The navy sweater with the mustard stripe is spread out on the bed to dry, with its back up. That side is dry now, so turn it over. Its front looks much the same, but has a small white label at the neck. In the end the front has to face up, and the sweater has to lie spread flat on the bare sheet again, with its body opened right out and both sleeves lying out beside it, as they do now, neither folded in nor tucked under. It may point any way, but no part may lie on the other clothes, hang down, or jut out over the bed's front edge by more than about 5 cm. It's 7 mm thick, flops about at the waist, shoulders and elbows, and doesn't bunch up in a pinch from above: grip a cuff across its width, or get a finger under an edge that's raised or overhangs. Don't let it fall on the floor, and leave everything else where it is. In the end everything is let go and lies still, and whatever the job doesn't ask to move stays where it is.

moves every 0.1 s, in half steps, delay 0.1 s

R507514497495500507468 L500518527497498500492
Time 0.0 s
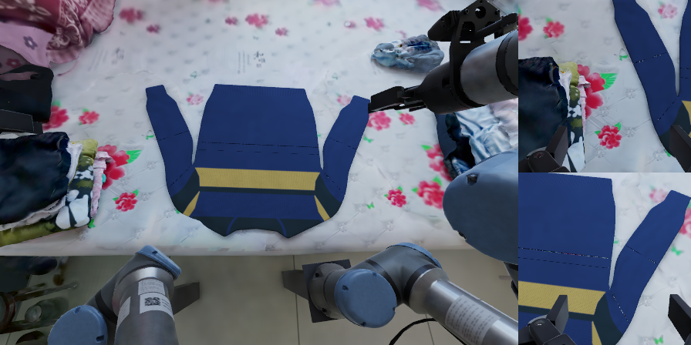C566 R573590326494588547599501510087 L390594308496589546600500510088

R515528493490502515468 L502534553494496498492
R526548491484504526470 L504562591490494497493
R530558489481504530487 L502572607488494496500
R534564487478504534500 L503580623487494498500
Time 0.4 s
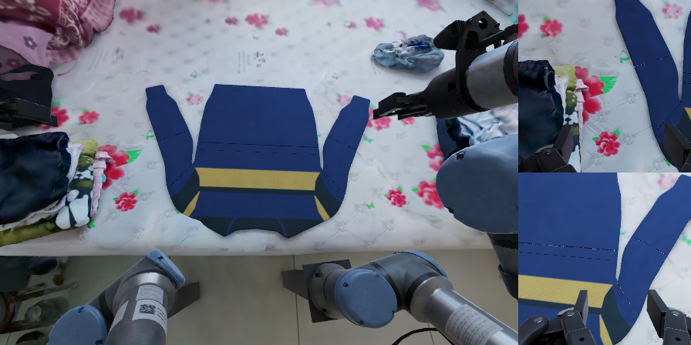C566 R575594325488590542599509509055 L390599316496590543599499512080

R534564487478504534500 L502578622488492496500
R534564487478506534500 L503580623487492498500
R534564487478506534500 L503580623488492496500
R532564486478504534500 L503580623487494498500
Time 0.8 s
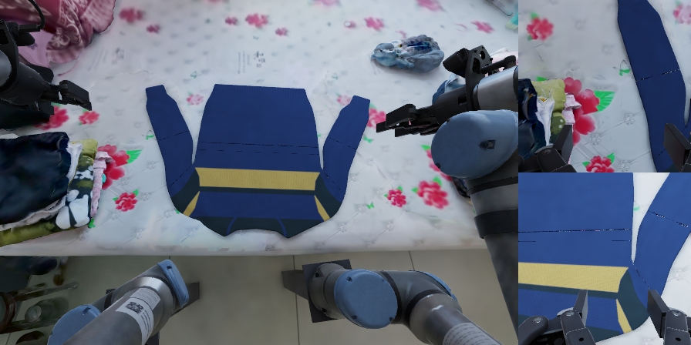C566 R582607322467590530594533503055 L391615341496594534598498517080

R534562487478504534500 L502578622488492496500
R534564487477504535500 L503578623487492498500
R534562487477504535500 L503578623487492498500
R533560489478504534500 L503580623487494498500
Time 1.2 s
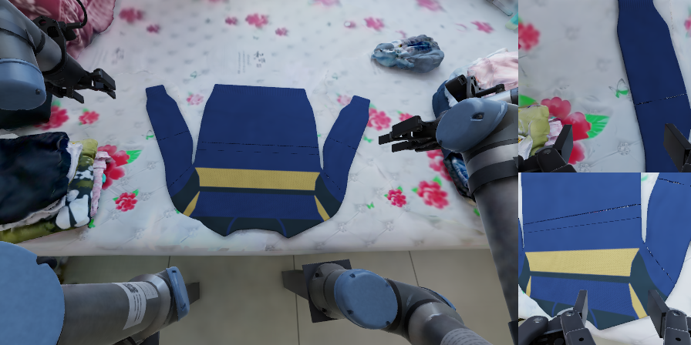C566 R588619320449584519585553494055 L392630363496597526598498522080

R533560489478504534500 L502580622488492496500
R534560490478506534500 L503582623486492495500
R535560488478506534500 L503580623485492497500
R535560488478506534500 L503580623485494497500
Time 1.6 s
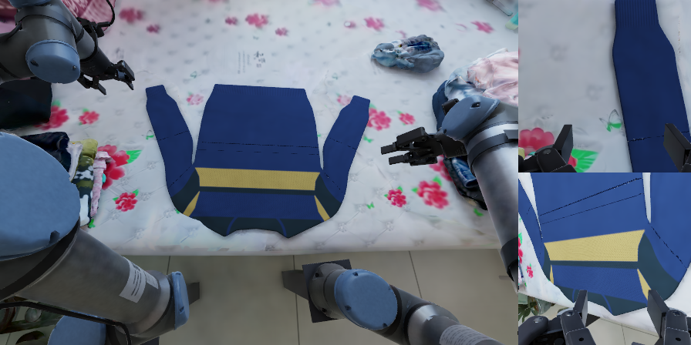C566 R594630317432573509571568483055 L392644385497598518596498527080

R535560488478504534500 L503580620487492498500
R534560490480504535500 L505582621488492496500
R534558490480504535500 L505580621487492498500
R534560490478506534500 L505582621487494498500
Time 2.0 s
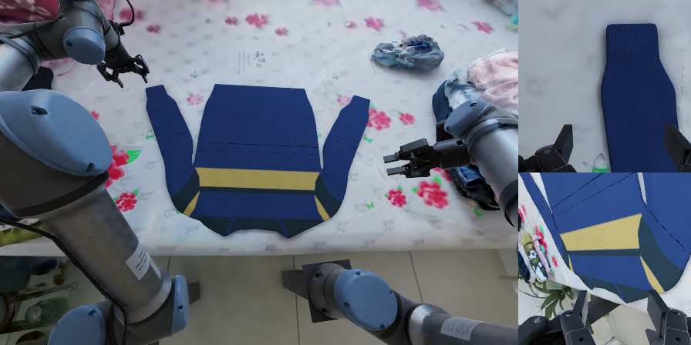C566 R599640315420560503557577473055 L393657404498599510595499531080

R535560488478506534500 L503584620485494497500
R529550491483504527500 L503568600490494497500
R523538495488502521500 L502552577492494497500
R511518498493502510500 L502528538
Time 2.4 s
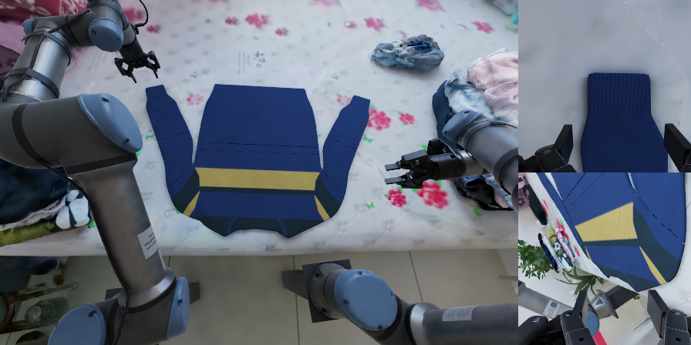C566 R605651313409541499538583460055 L393672427500600501594500535080

R506508499 L501512516
hold
hold
hold
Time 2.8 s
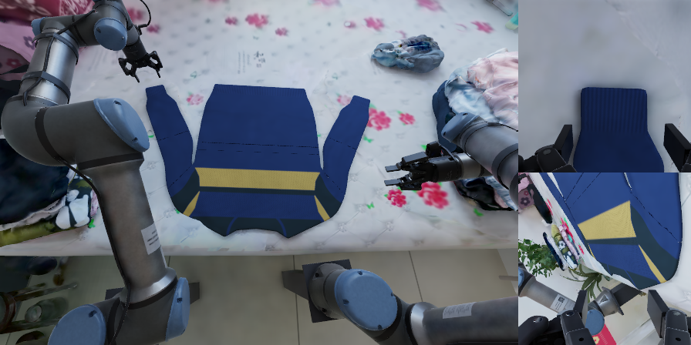C566 R606653313408538499535584458055 L393675430500600500593500536080

hold
L503524500
L506550499
L506570499
L504574501
L503564500
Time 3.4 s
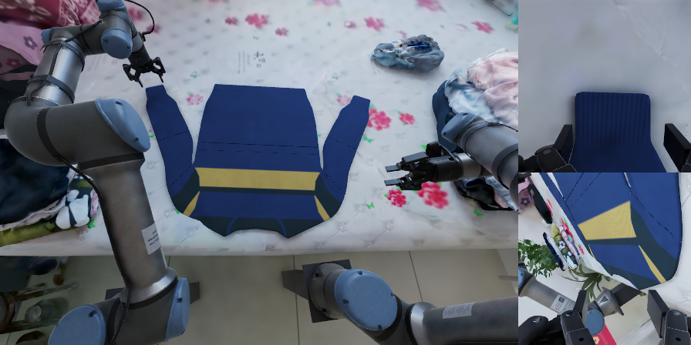C566 R606652313408538499535584458055 L394682430500600501593500536080

L503552500
L501536498
L500526500
L500514500
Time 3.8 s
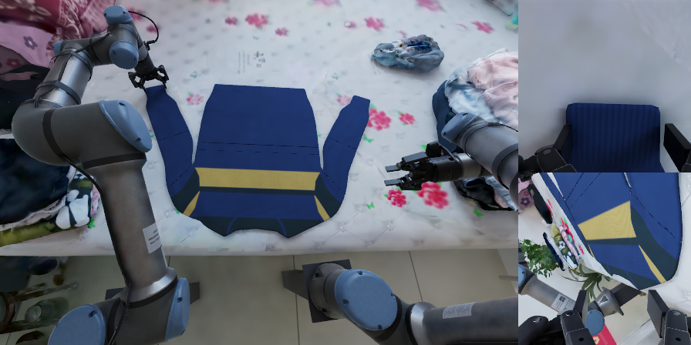C566 R606653313408538499535584458055 L394691431500600500593500536080

L500508500
L500504500
hold
hold
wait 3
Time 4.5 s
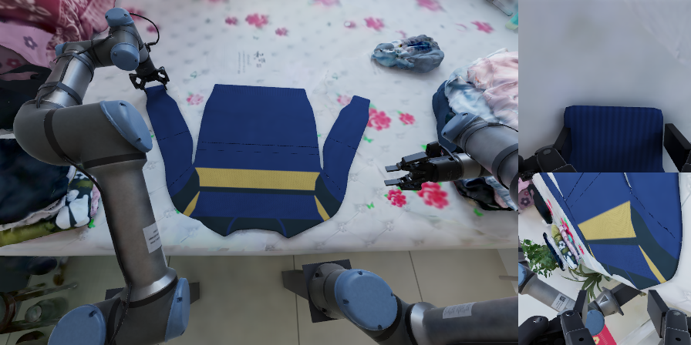C566 R606653313408538499535584458055 L394692430500600500593500536080

L500500500500500500460
L500500500500500500460
L500500500500500500460
L500500500500500500460
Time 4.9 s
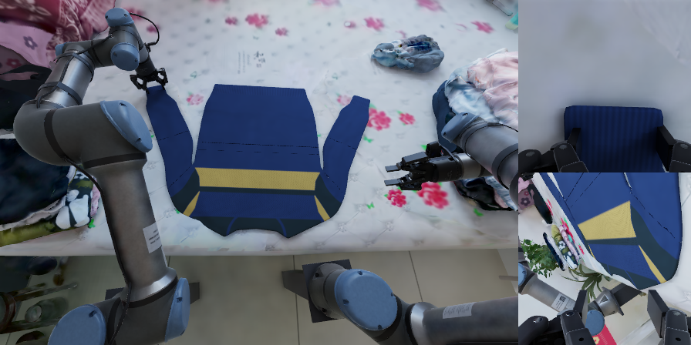C566 R606653313408538499535584458055 L394692431500600500593500536057

L501504498498500499460
L502504497497500500460
L501504496497500500460
L501504496499500502460
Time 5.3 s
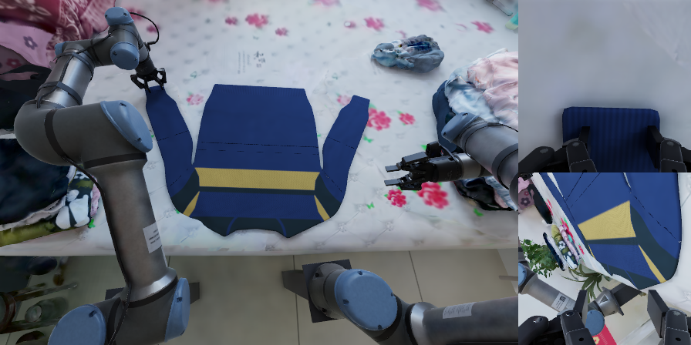C566 R606653313408538499535584458055 L394691431500600500593500536049

L500504497
L500504497
L500504497
L500504497
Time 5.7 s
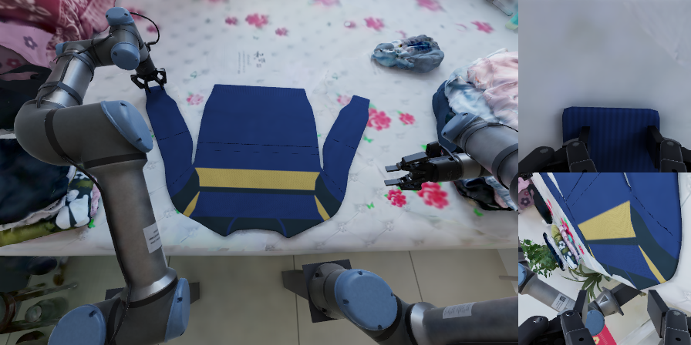C566 R606653313408538499535584458055 L394691431500600500593500536049

L500504497
L500504497
L500504497
L500504497
L500506497
L500506497
L490504483498496499490
L480502469500494500490
L464498440498488503490
L453494428498484506490
L448478411494480515490
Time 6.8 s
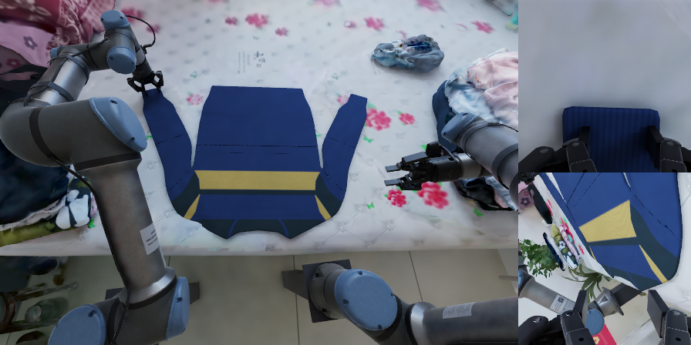C566 R606653313408538499535584458055 L391691425499600500591501540049

L447462406493478520490
L466442427490484532490
L484432454487492535490
L515428493487502540490
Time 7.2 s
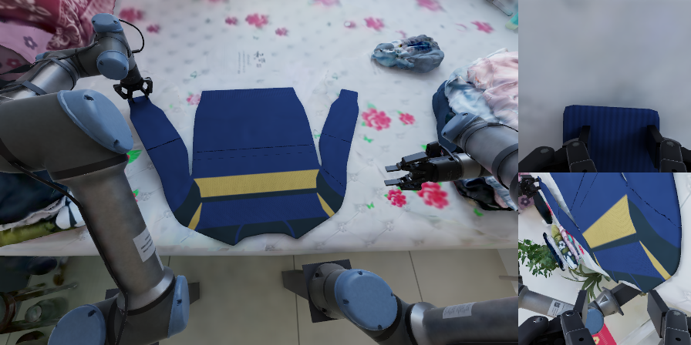C566 R606653313408538499535584458055 L383685410485599494585516550048

L531426512488506538490
L552430537489512539490
L564438545488516538490
L559452545491516530490
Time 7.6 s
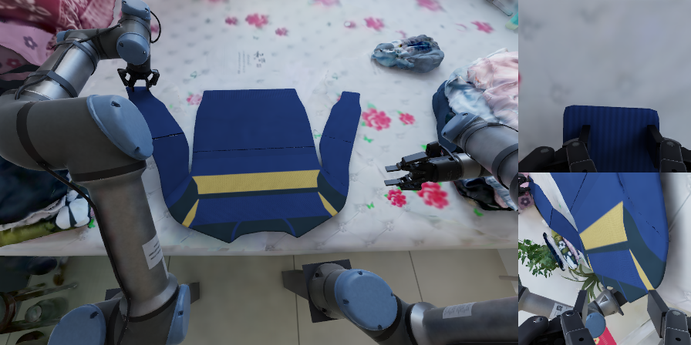C566 R606653313408538499535584458055 L387673412464593488581537546049

L548464536494514523490
L526484519497508510490
L513494506
hold
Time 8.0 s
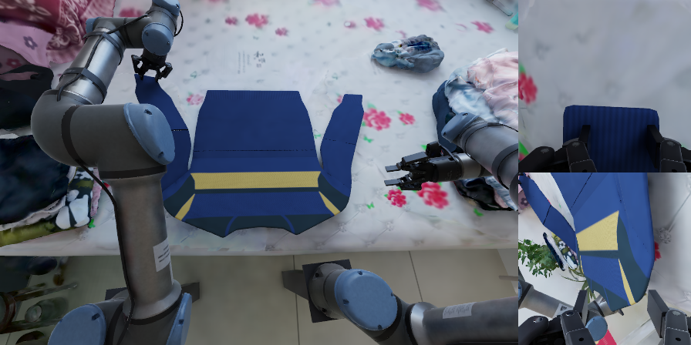C566 R606653313408538499535584458055 L397666419449585489577551537049

hold
L498496499
L498496499
hold
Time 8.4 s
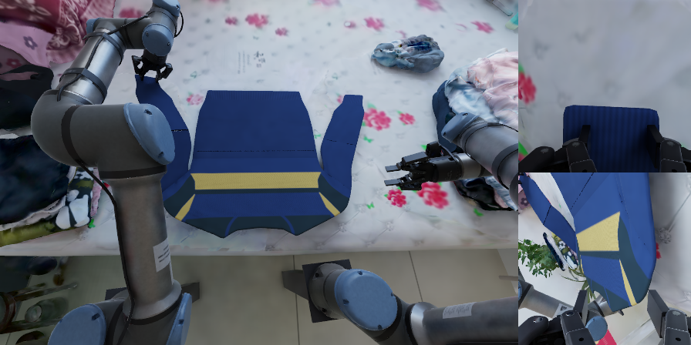C566 R606653313408538499535584458055 L397667419449585489578551537049

hold
hold
hold
hold
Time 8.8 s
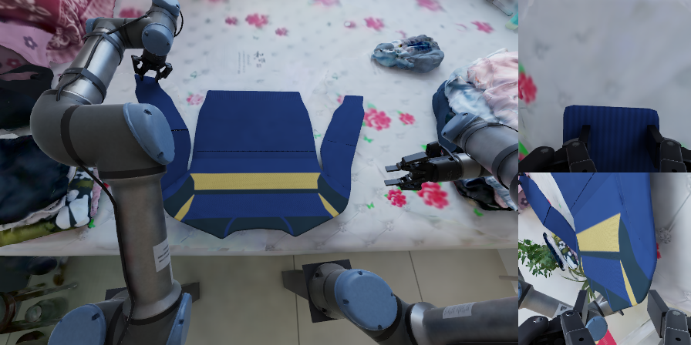C566 R606653313408538499535584458055 L397666419449585489578551537049

hold
R488518472503502502500
R473536444507506505500
R454554420511512505500
R443558418511516505500
R427560426513518506500
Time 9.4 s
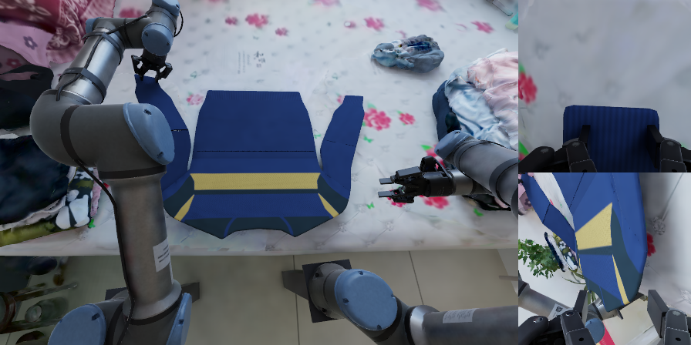C566 R601659303407536505531586460055 L397666419449585489578551537049

R415558437511518508500
R399550463511516508500
R390542478509512509500
R394528503506508509500
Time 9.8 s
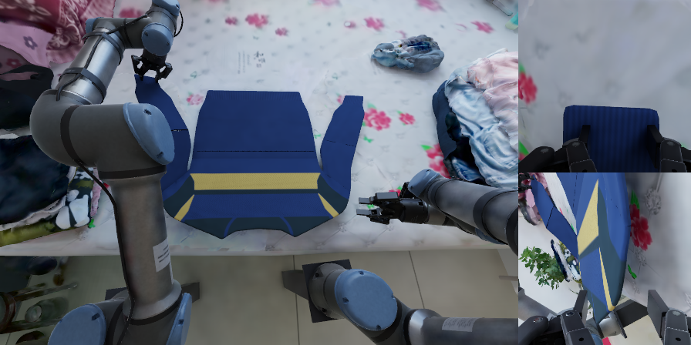C566 R585669293406531517523590463055 L397666419449585489578551537049

R406518514503504510500
R432510520503502507500
R448506517
R475504511
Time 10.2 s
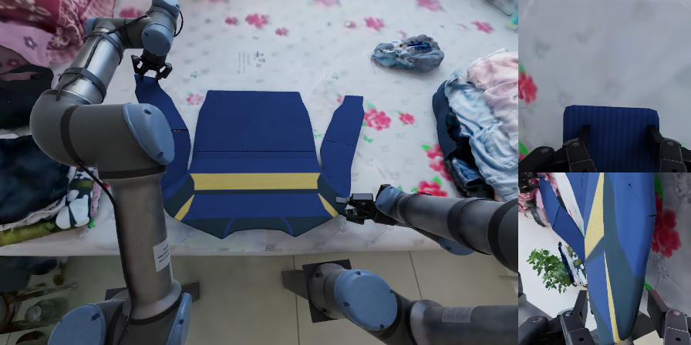C566 R569673295406526521517592465055 L397666419449585489578551537049

R487500505
R500500500
hold
hold
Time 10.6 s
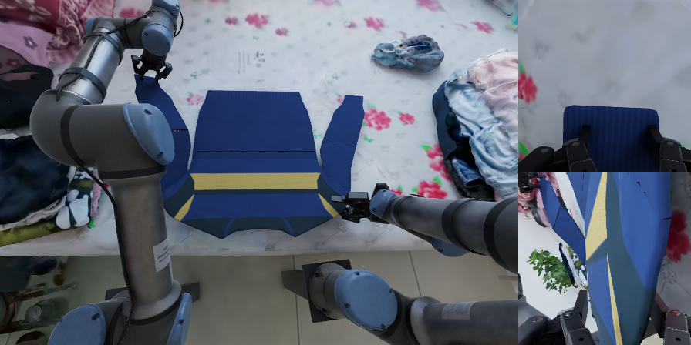C566 R567673296406525521517592465055 L397666419449585489578551537049

hold
hold
R500500500499500502460
R500500500499500502460
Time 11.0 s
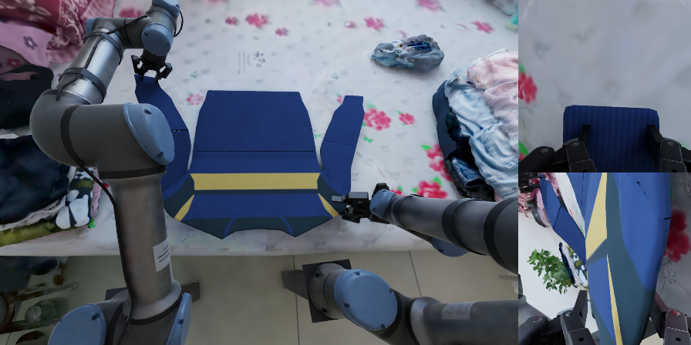C566 R567673296406525521517592465055 L397666419449585489578551537049

R500500500500500500460
R499500502500500500463
R500500500500500500479
R498500499499500502486
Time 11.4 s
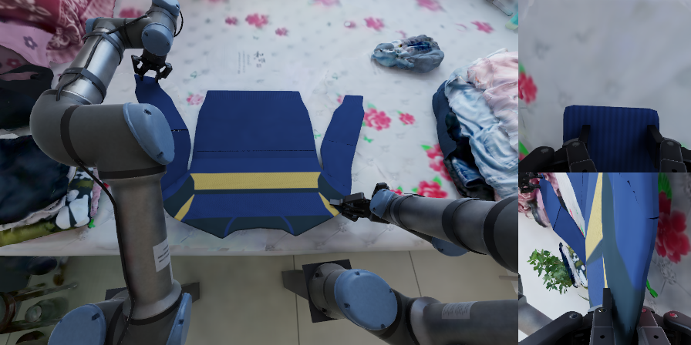C566 R567673296405525521517592465012 L397666419449585489578551537049

R500500500500500500490
R500502500500500500490
R500500500500500500490 L490522497496496495490
L477544494491492489490
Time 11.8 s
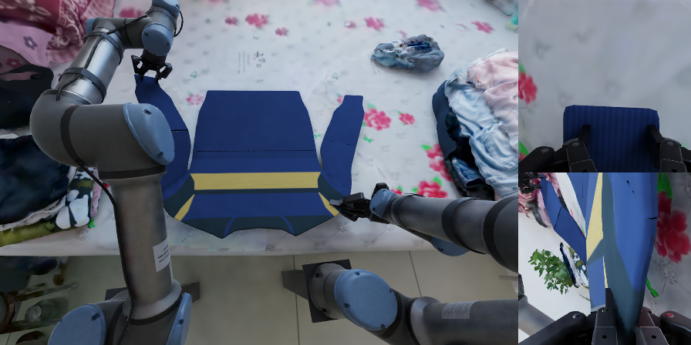C566 R567673296405525521516592465010 L397666419449585488578551537049

L463578486487488481490
L455594480485488477490
L461586479485490480490
L470568484487492484490
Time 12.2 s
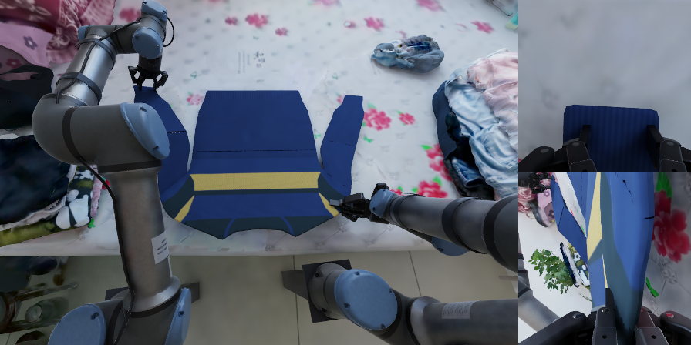C566 R567673296405525521516592465009 L391679416460589478581545538048

L483536493493494493490
L491516499
hold
hold
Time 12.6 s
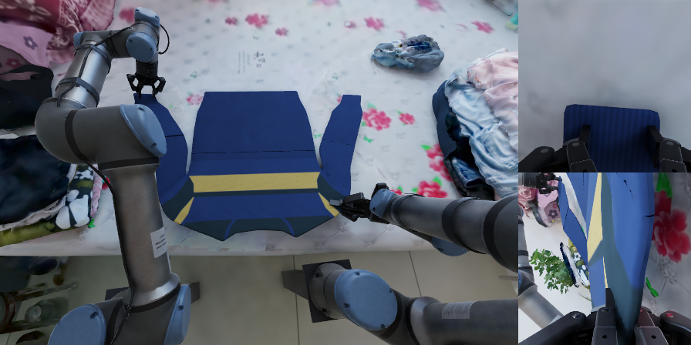C566 R567673296405525521516592465009 L388685414466590473582542539048

hold
hold
hold
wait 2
L500502500500500500515
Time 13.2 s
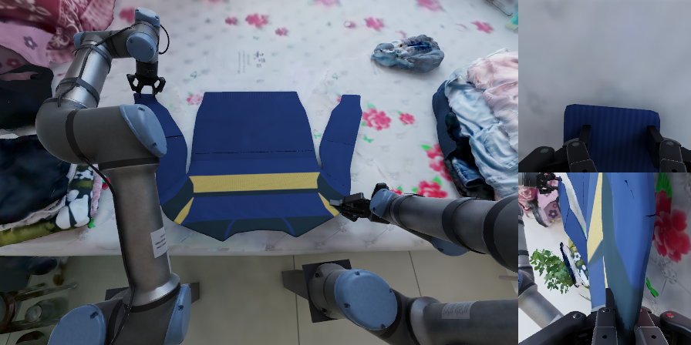C566 R567673296405525521516592465009 L388686414466590473582543539048

L500502500500500500515
L500502500500500500515
L501502498501500498510
R500496503497500500490 L513472509
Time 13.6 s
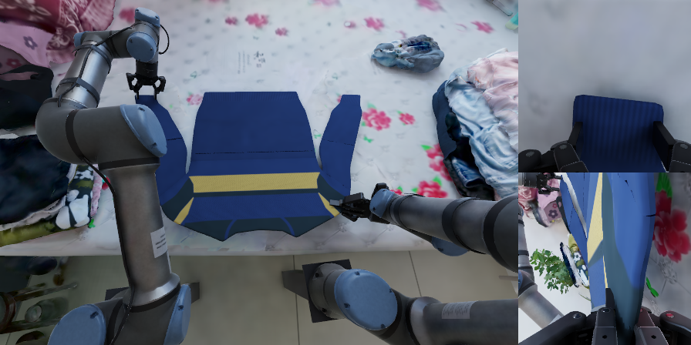C566 R567673296405525521516592465009 L388686415466590473582543539063

R501490506 L526442519
R501480513492502501490 L528394505502498494500
R500472517488502504490 L527380475500496486500
R499470519487502505491 L518378430501490474500
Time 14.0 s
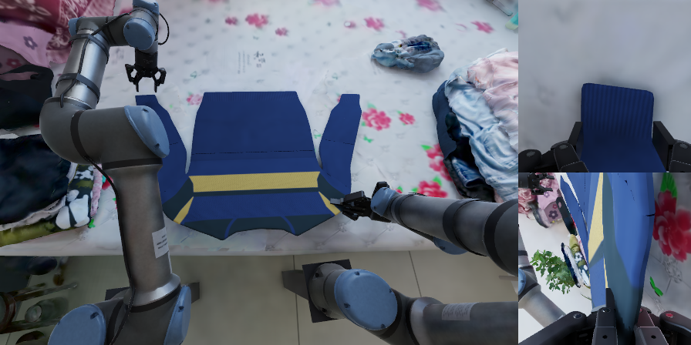C566 R567671297405525521516591462009 L392674416468591474583540540063

R500472517489502505491 L512386403503486465500
R500478514490502503492 L510408375503484458500
R500478514490502503492 L512416373505484455500
R500480514490502503492 L513430364505482452500
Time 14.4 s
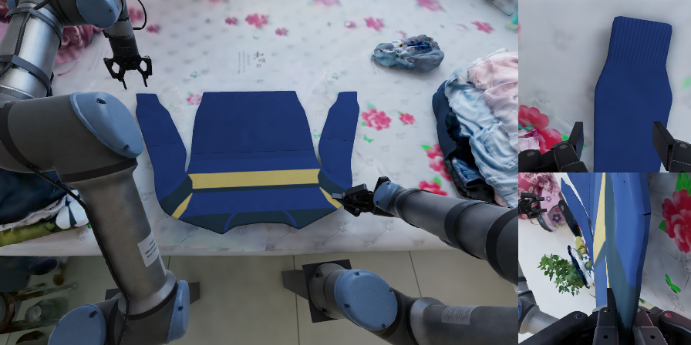C566 R567666300405524520513589456007 L394657401487595473585524546063

R500478514493502503493 L513436362506480450500
R500478514492502501493 L513448357505480447500
R500476514490502503493 L514456356505478445500
R501476516489502505494 L519472356506478440500
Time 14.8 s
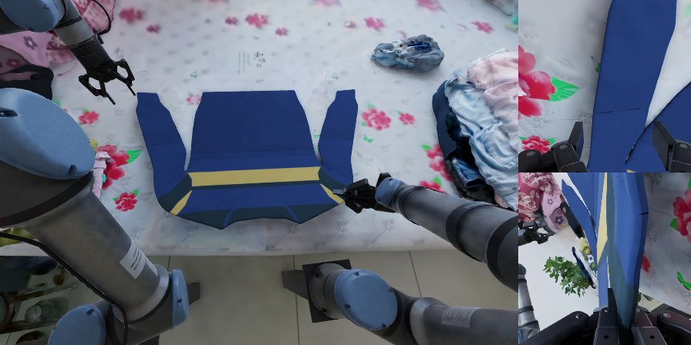C566 R567662302405523520511586450006 L396645373525594477581492558063

R500476517489502505494 L522478359504476439500
R500474517490502503495 L532486358506478440500
R498474516489502502495 L540488357505478442500
R500472517490502503495 L550490357507478446500
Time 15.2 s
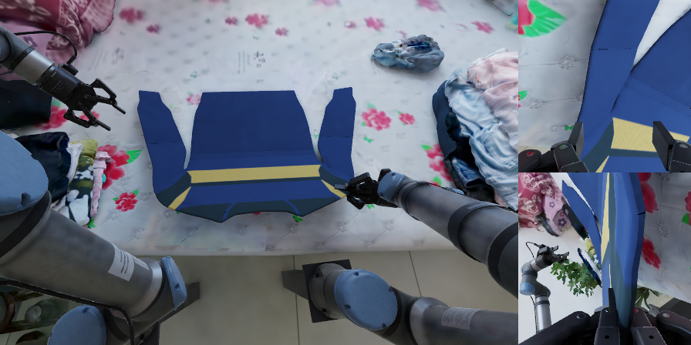C566 R567658305405523519508583445004 L401641347561578486563463568063

R500474517489502505495 L554490359507478446500
R500474517489502505496 L560490361505480447500
R500476517489502505496 L560492361505482447500
R500480514492502501496 L550492388505484459500
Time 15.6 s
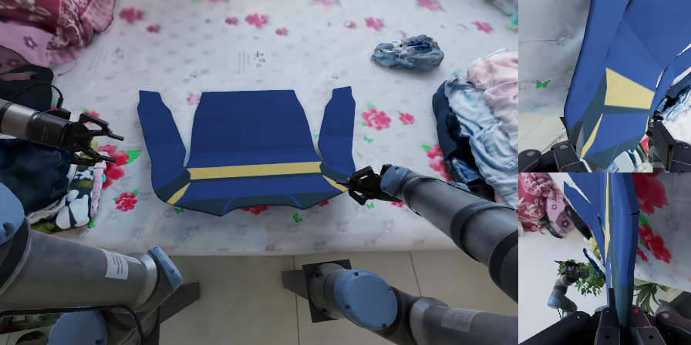C566 R567654307404522519506580440004 L409640324583556497541445573063

R500484510493502503496 L540494413503488468500
R501490506 L520496458502494484500
R500496503 L511500481500498493500
L501500498
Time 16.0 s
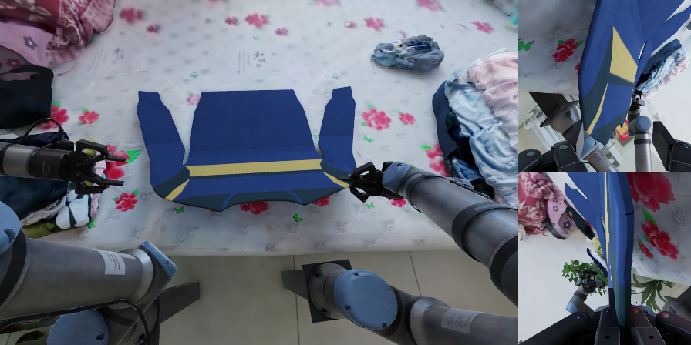C566 R567651309404521519504577436004 L417639307593537504522436574063

hold
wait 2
L516510474507494497500
L530520450515488493500
L553532432524482490500
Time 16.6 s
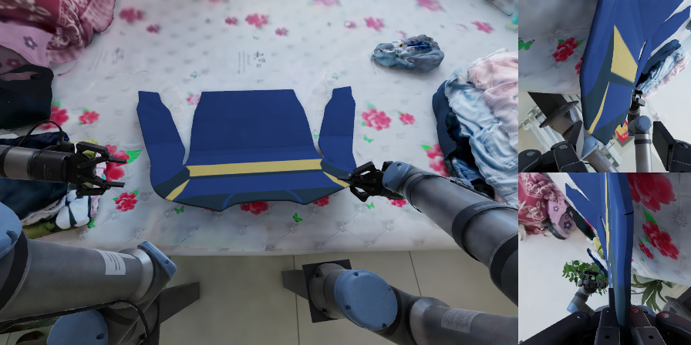C566 R567651309404521519504577436004 L417639306593536505521436574063

L565536436530478489500
L584538461525480489500
L594536486520484489500
L589526509509492491500
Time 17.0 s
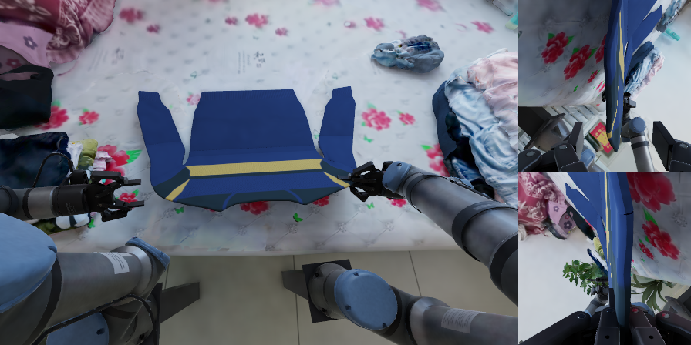C566 R567651310404521519504577436004 L431646295593527524506423563063

L580520515505494493500
L558512522
L545510520
L521504512
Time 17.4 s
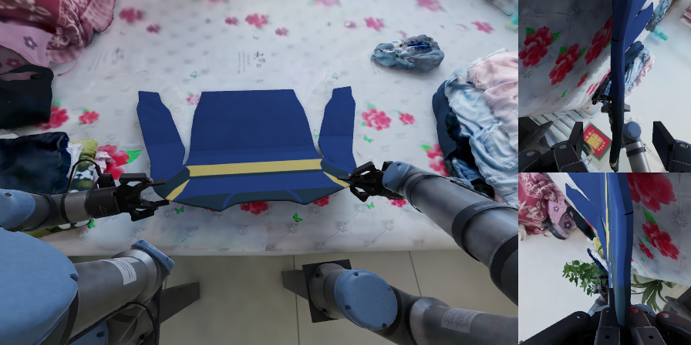C566 R567651310404521519504577436004 L444650298593522528501421561063

L509502504
hold
hold
L500500500500500500460
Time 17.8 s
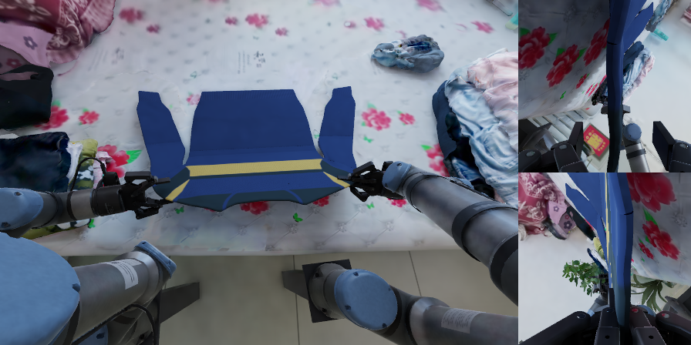C566 R567651310404521519504577436004 L446650299593523528501421561063

L500500500500500500460
L500500500500500500460
L500500500500500500460
L500500500500500500470
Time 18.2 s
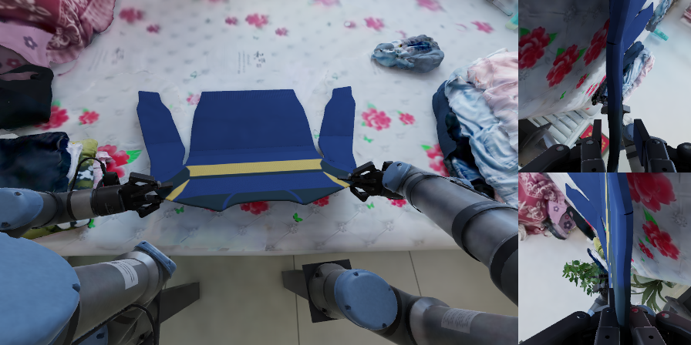C566 R567651310404521519504577436004 L446650299593523528501421561026

L500500500500500500480
L500500500500500500493
hold
hold
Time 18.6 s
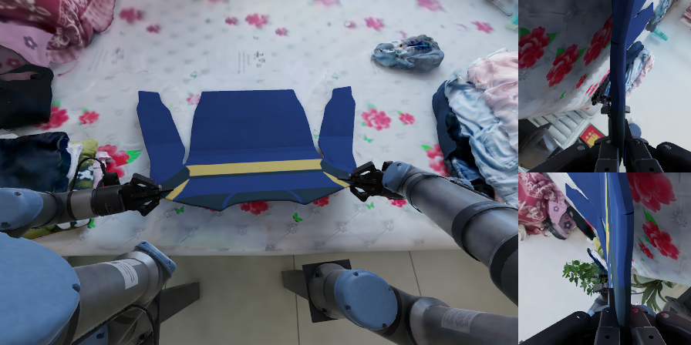C566 R567651309404521519504577436004 L446650299593522528501421561005

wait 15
R503466495493500500496 L505468496491500499496
R508434489486500500496 L509436491484500498496
R518380481478498499496 L518382488477500498496
R525354479478498499496 L525354489477500498496
R532332479475500497496 L533334489474500499496
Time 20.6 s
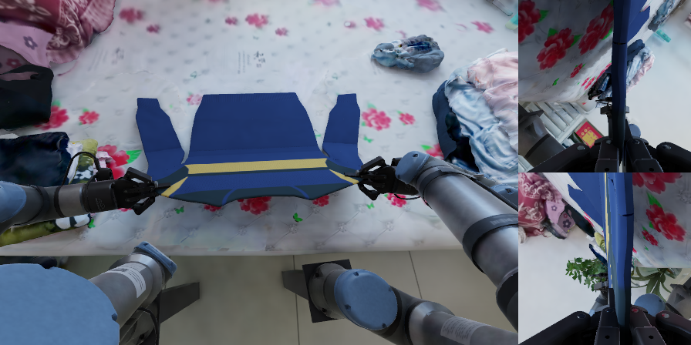C566 R569637307404523516505570429004 L448637297594524525500427569005

R538334478475502497496 L536334491472500497496
R539332479473502496496 L540334492471500499496
R543332481477500498496 L541332495473500500496
R541330480478500497496 L541332495474498501496
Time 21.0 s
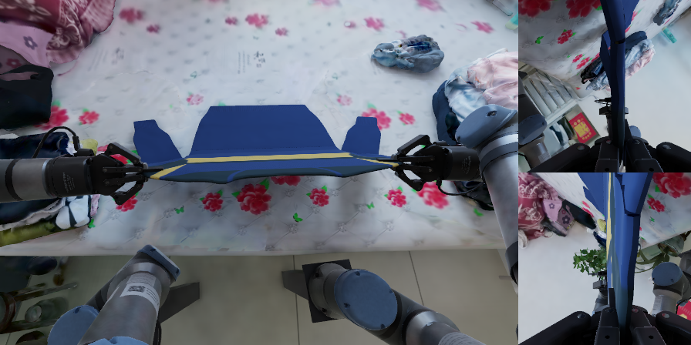C566 R575607303404527513505558419004 L455607295594527521499441580004

R541332477478500497496 L539332493476498500496
R537332475475502497496 L534332490474498499496
R533332474473502496496 L531332488473498500497
R526330474475502497496 L523330482473498500497
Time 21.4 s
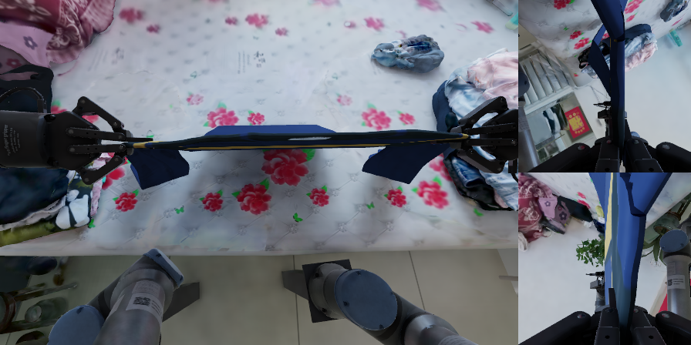C566 R582580300405530509506547412004 L461580294594530517499452588004

R520330472476502495496 L518328478476498500497
R512338455478502497496 L511336457478498499497
R511346437478502497496 L508344440478498499497
R505420459486502500496 L503418461484498501497
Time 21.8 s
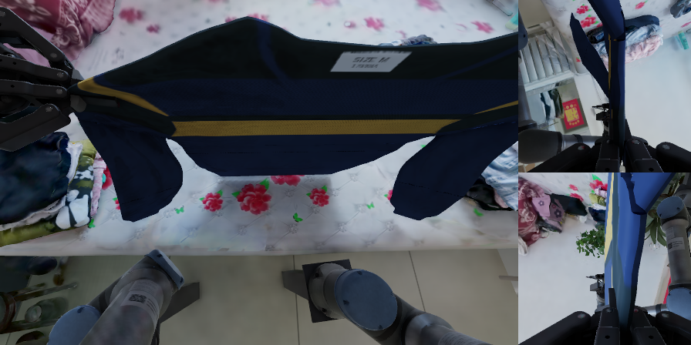C566 R585545293406533505506531405004 L465546288594533513498469595004

R502488494490502500496 L501486496490498500497
R494558564 L492556566494498501497
R488574610494500498496 L487572611496498499497
R483574652 L484574653
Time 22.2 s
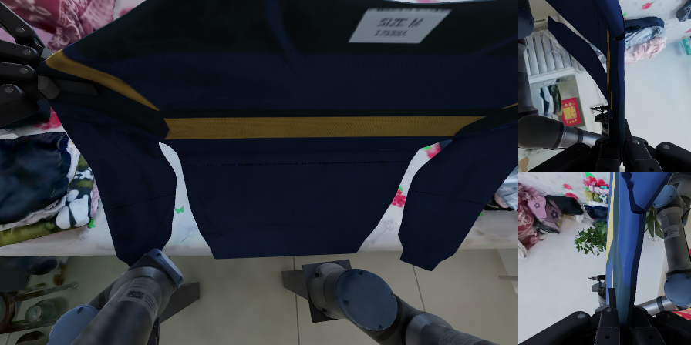C566 R586541292406534504505525403004 L465542287593534512497475597004

R482562659 L483562662
R482552667 L482552667497500500497
R482552667497502500496 L482548667494500501497
R483558665490502500496 L482556664490500500497
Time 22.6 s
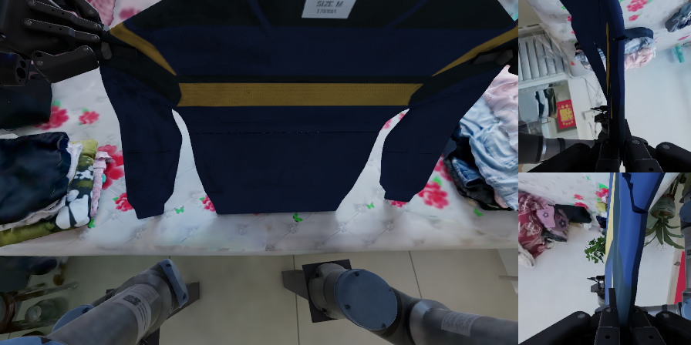C566 R582555324406534503505523403004 L461555319593534511497477597004

R484566660486502500496 L483564662487498501497
R484578653482502497496 L483576655483498500497
R484584650481502496496 L483582652480496501497
R484588646475504494496 L483588648474496501497
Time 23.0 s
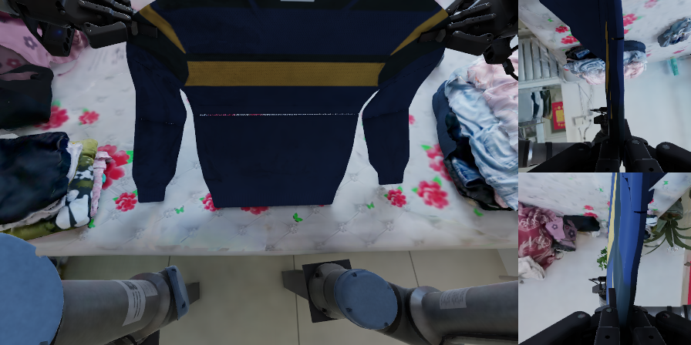C566 R579567353406535501504515401004 L458567348593536509497485599004

R486590644471504496496 L483590645472496502497
R487600636468506497496 L486596637467494501497
R488616631465506497495 L488604631466492500497
R489630622458510497495 L487616626460488498497
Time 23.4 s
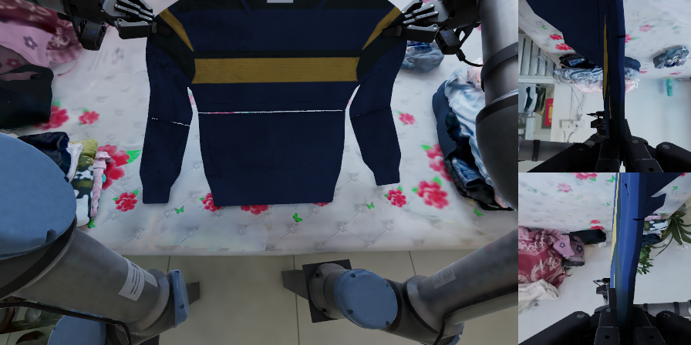C566 R576583378407537498501497400004 L455585373592538504494504600004

R487628621453512496495 L487624621454488499497
R487630618452512495495 L489630620451488500496
R486630620455512495494 L487630621453488501495
R487630618450516494493 L489630620451484500494
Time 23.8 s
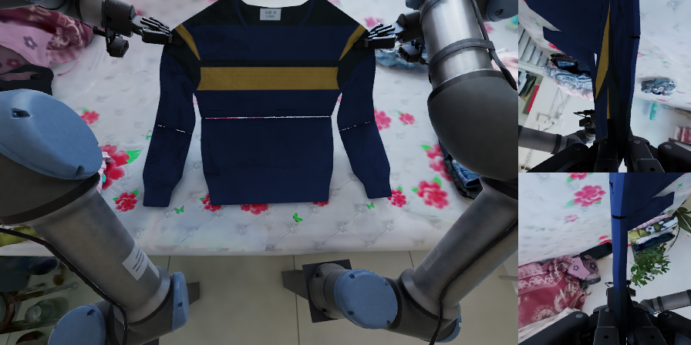C566 R574607400408538493494469405007 L453607396592539500487531594007

R487632618445520495492 L488630617446480501493
R488638610445522495491 L491636609443476501492
R487642604450522494488 L490642603444476502491
R490650583459520493486 L492650583450478504489
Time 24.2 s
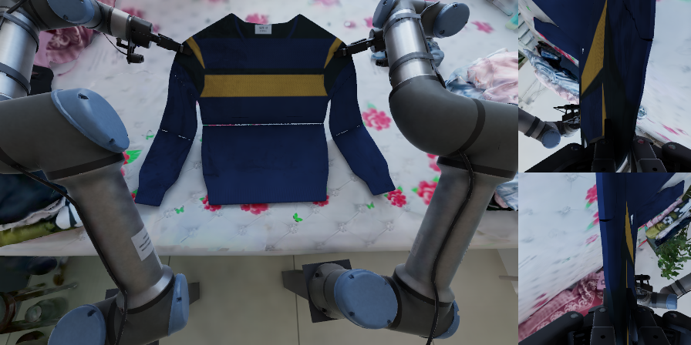C566 R572631421408539492482441421014 L450631416592539499475560576013

R492654570466516493485 L495654570456480503487
R495656545472514495483 L498654545460482504486
R496650534475512494481 L498650533463482503485
R497632518474514491480 L500630517462482505484
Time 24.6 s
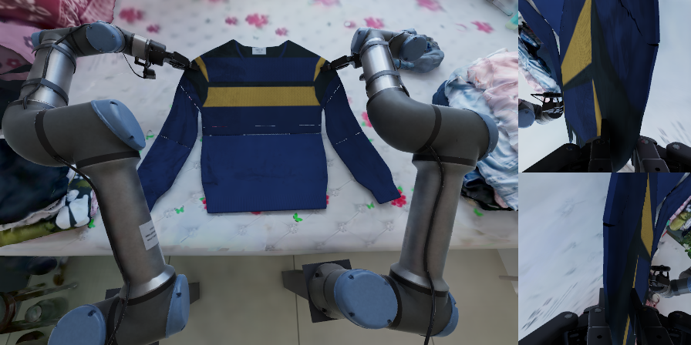C566 R570658433409541493472427438020 L449659428591541500465577554018

R497620510473514490479 L503620510461480507483
R498596503475512490477 L503596502464482509482
R497584500480510491475 L506584499469484510480
R497548498489506492474 L506548499482492504479
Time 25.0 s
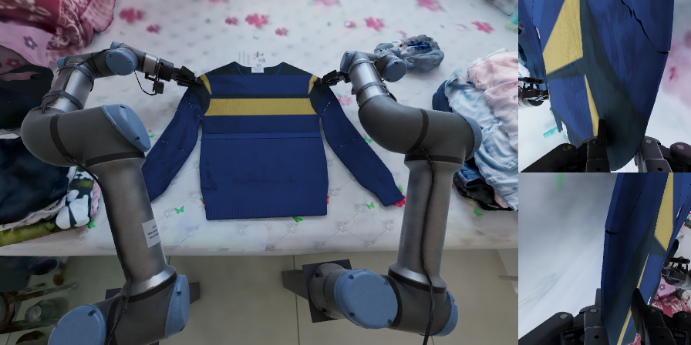C566 R571679435411545493463420453026 L448679430589546501456585531022

R497524498495502497473 L507522497492496501478
R496502499500500500472 L507502497500502500477
R494496501500498500471 L506498499500500500477
R496500499 L506498499
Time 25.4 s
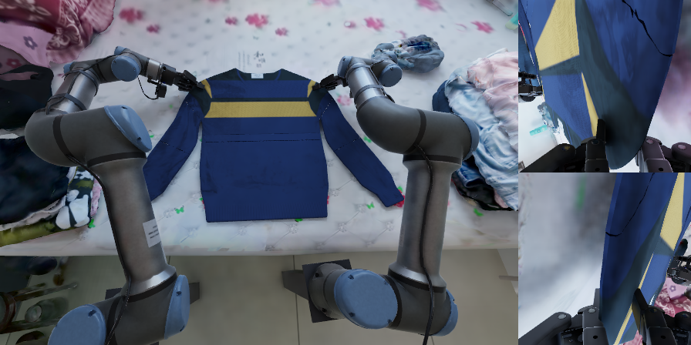C566 R571683434412547494460419456028 L448684430588547501454585525024

R497496500 L507500500
R496502499 L506498499
R496502499 L506496499
R496502499 L506496499
R496502499 L506496499
R496500499 L506496499
R496500499 L506496499
R496500499 L506496499
R496502499500500500514 L507498500498500499514
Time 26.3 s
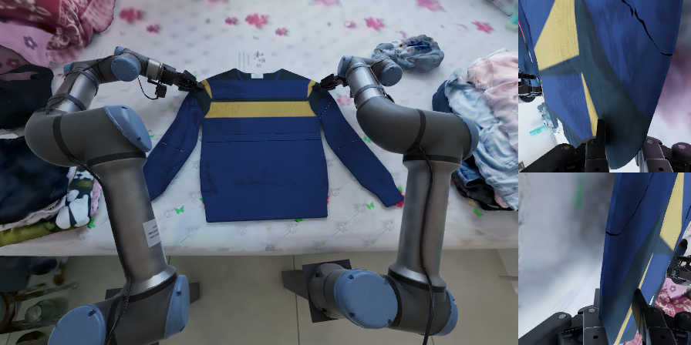C566 R571683434412547493460419457028 L448684430588547501454585525024

R496502499500500500508 L507498500498500499508
R509502501500500500508 L493498500500500500508
R523498502501500498505 L477500498500502500505
R552498500 L449500496500500503500
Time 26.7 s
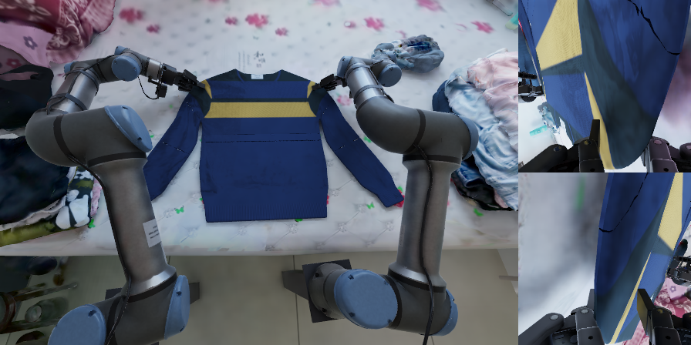C566 R571683434412547493460419456036 L448683430588547500454585525032

R567502496501500496500 L434498492
R588484487500500493500 L417484478500500507500
R599468475500500490500 L406462467500500510500
R582434458500500486500 L423426453500500514500
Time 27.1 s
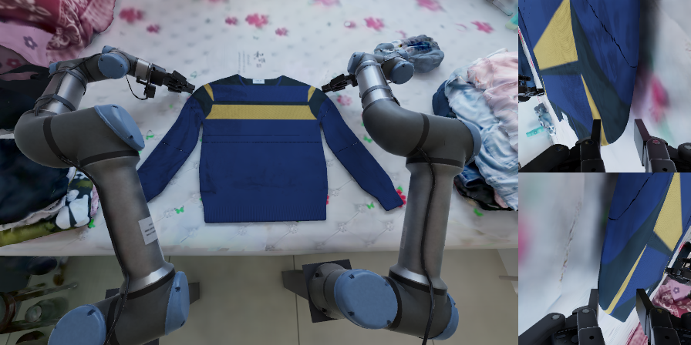C566 R584682433414550493457421456035 L435683427587550500452584525031

R558406450502500484500 L448406446500500514500
R528388444501500481500 L477388442500500517500
R521388443501500481500 L485388442499500519500
R510402451502500484500 L493402451498500516500
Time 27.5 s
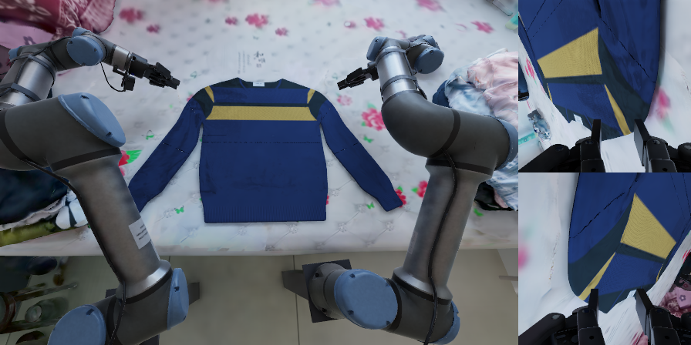C566 R594666424419558494450426456035 L426667418581558500443579524031

R506416460502500487500 L496416460500500514500
R502454480500500493500 L501454478500500507500
R500480490 L501478491
hold
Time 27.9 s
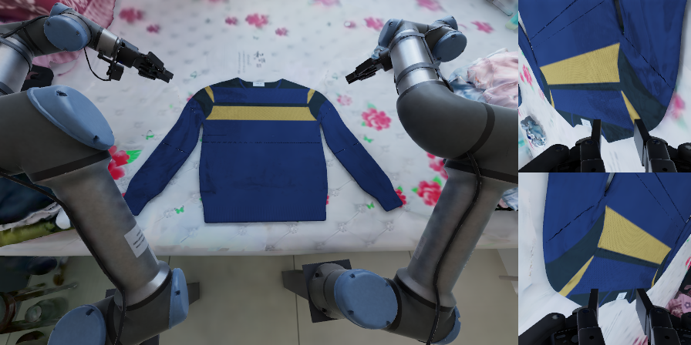C566 R595654418424564494444430456035 L425654411576565500437574524031

hold
hold
hold
hold
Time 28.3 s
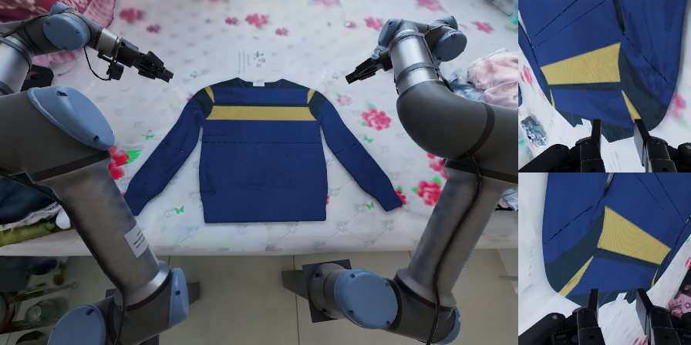C566 R595654418424564494444430456035 L425654411576565500437574524031

hold
hold
hold
hold
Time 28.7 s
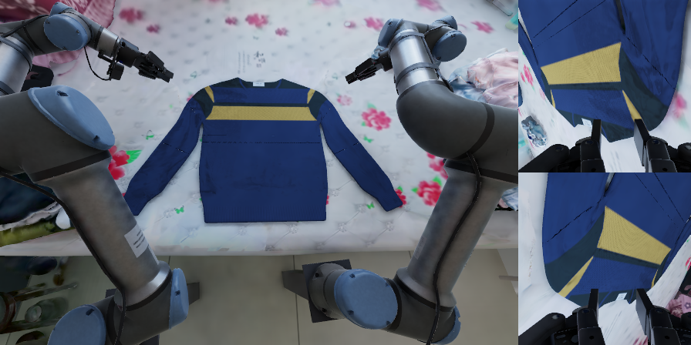C566 R595654418424564494444430456035 L425653411576564499438574524031

hold
hold
hold
hold
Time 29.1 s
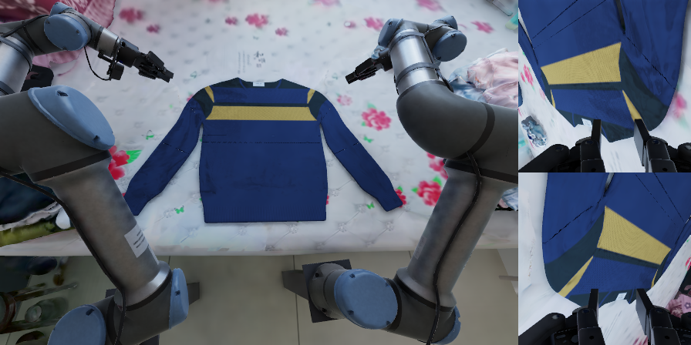C566 R595654418424564494444430456035 L425653411576564499438574524031

done
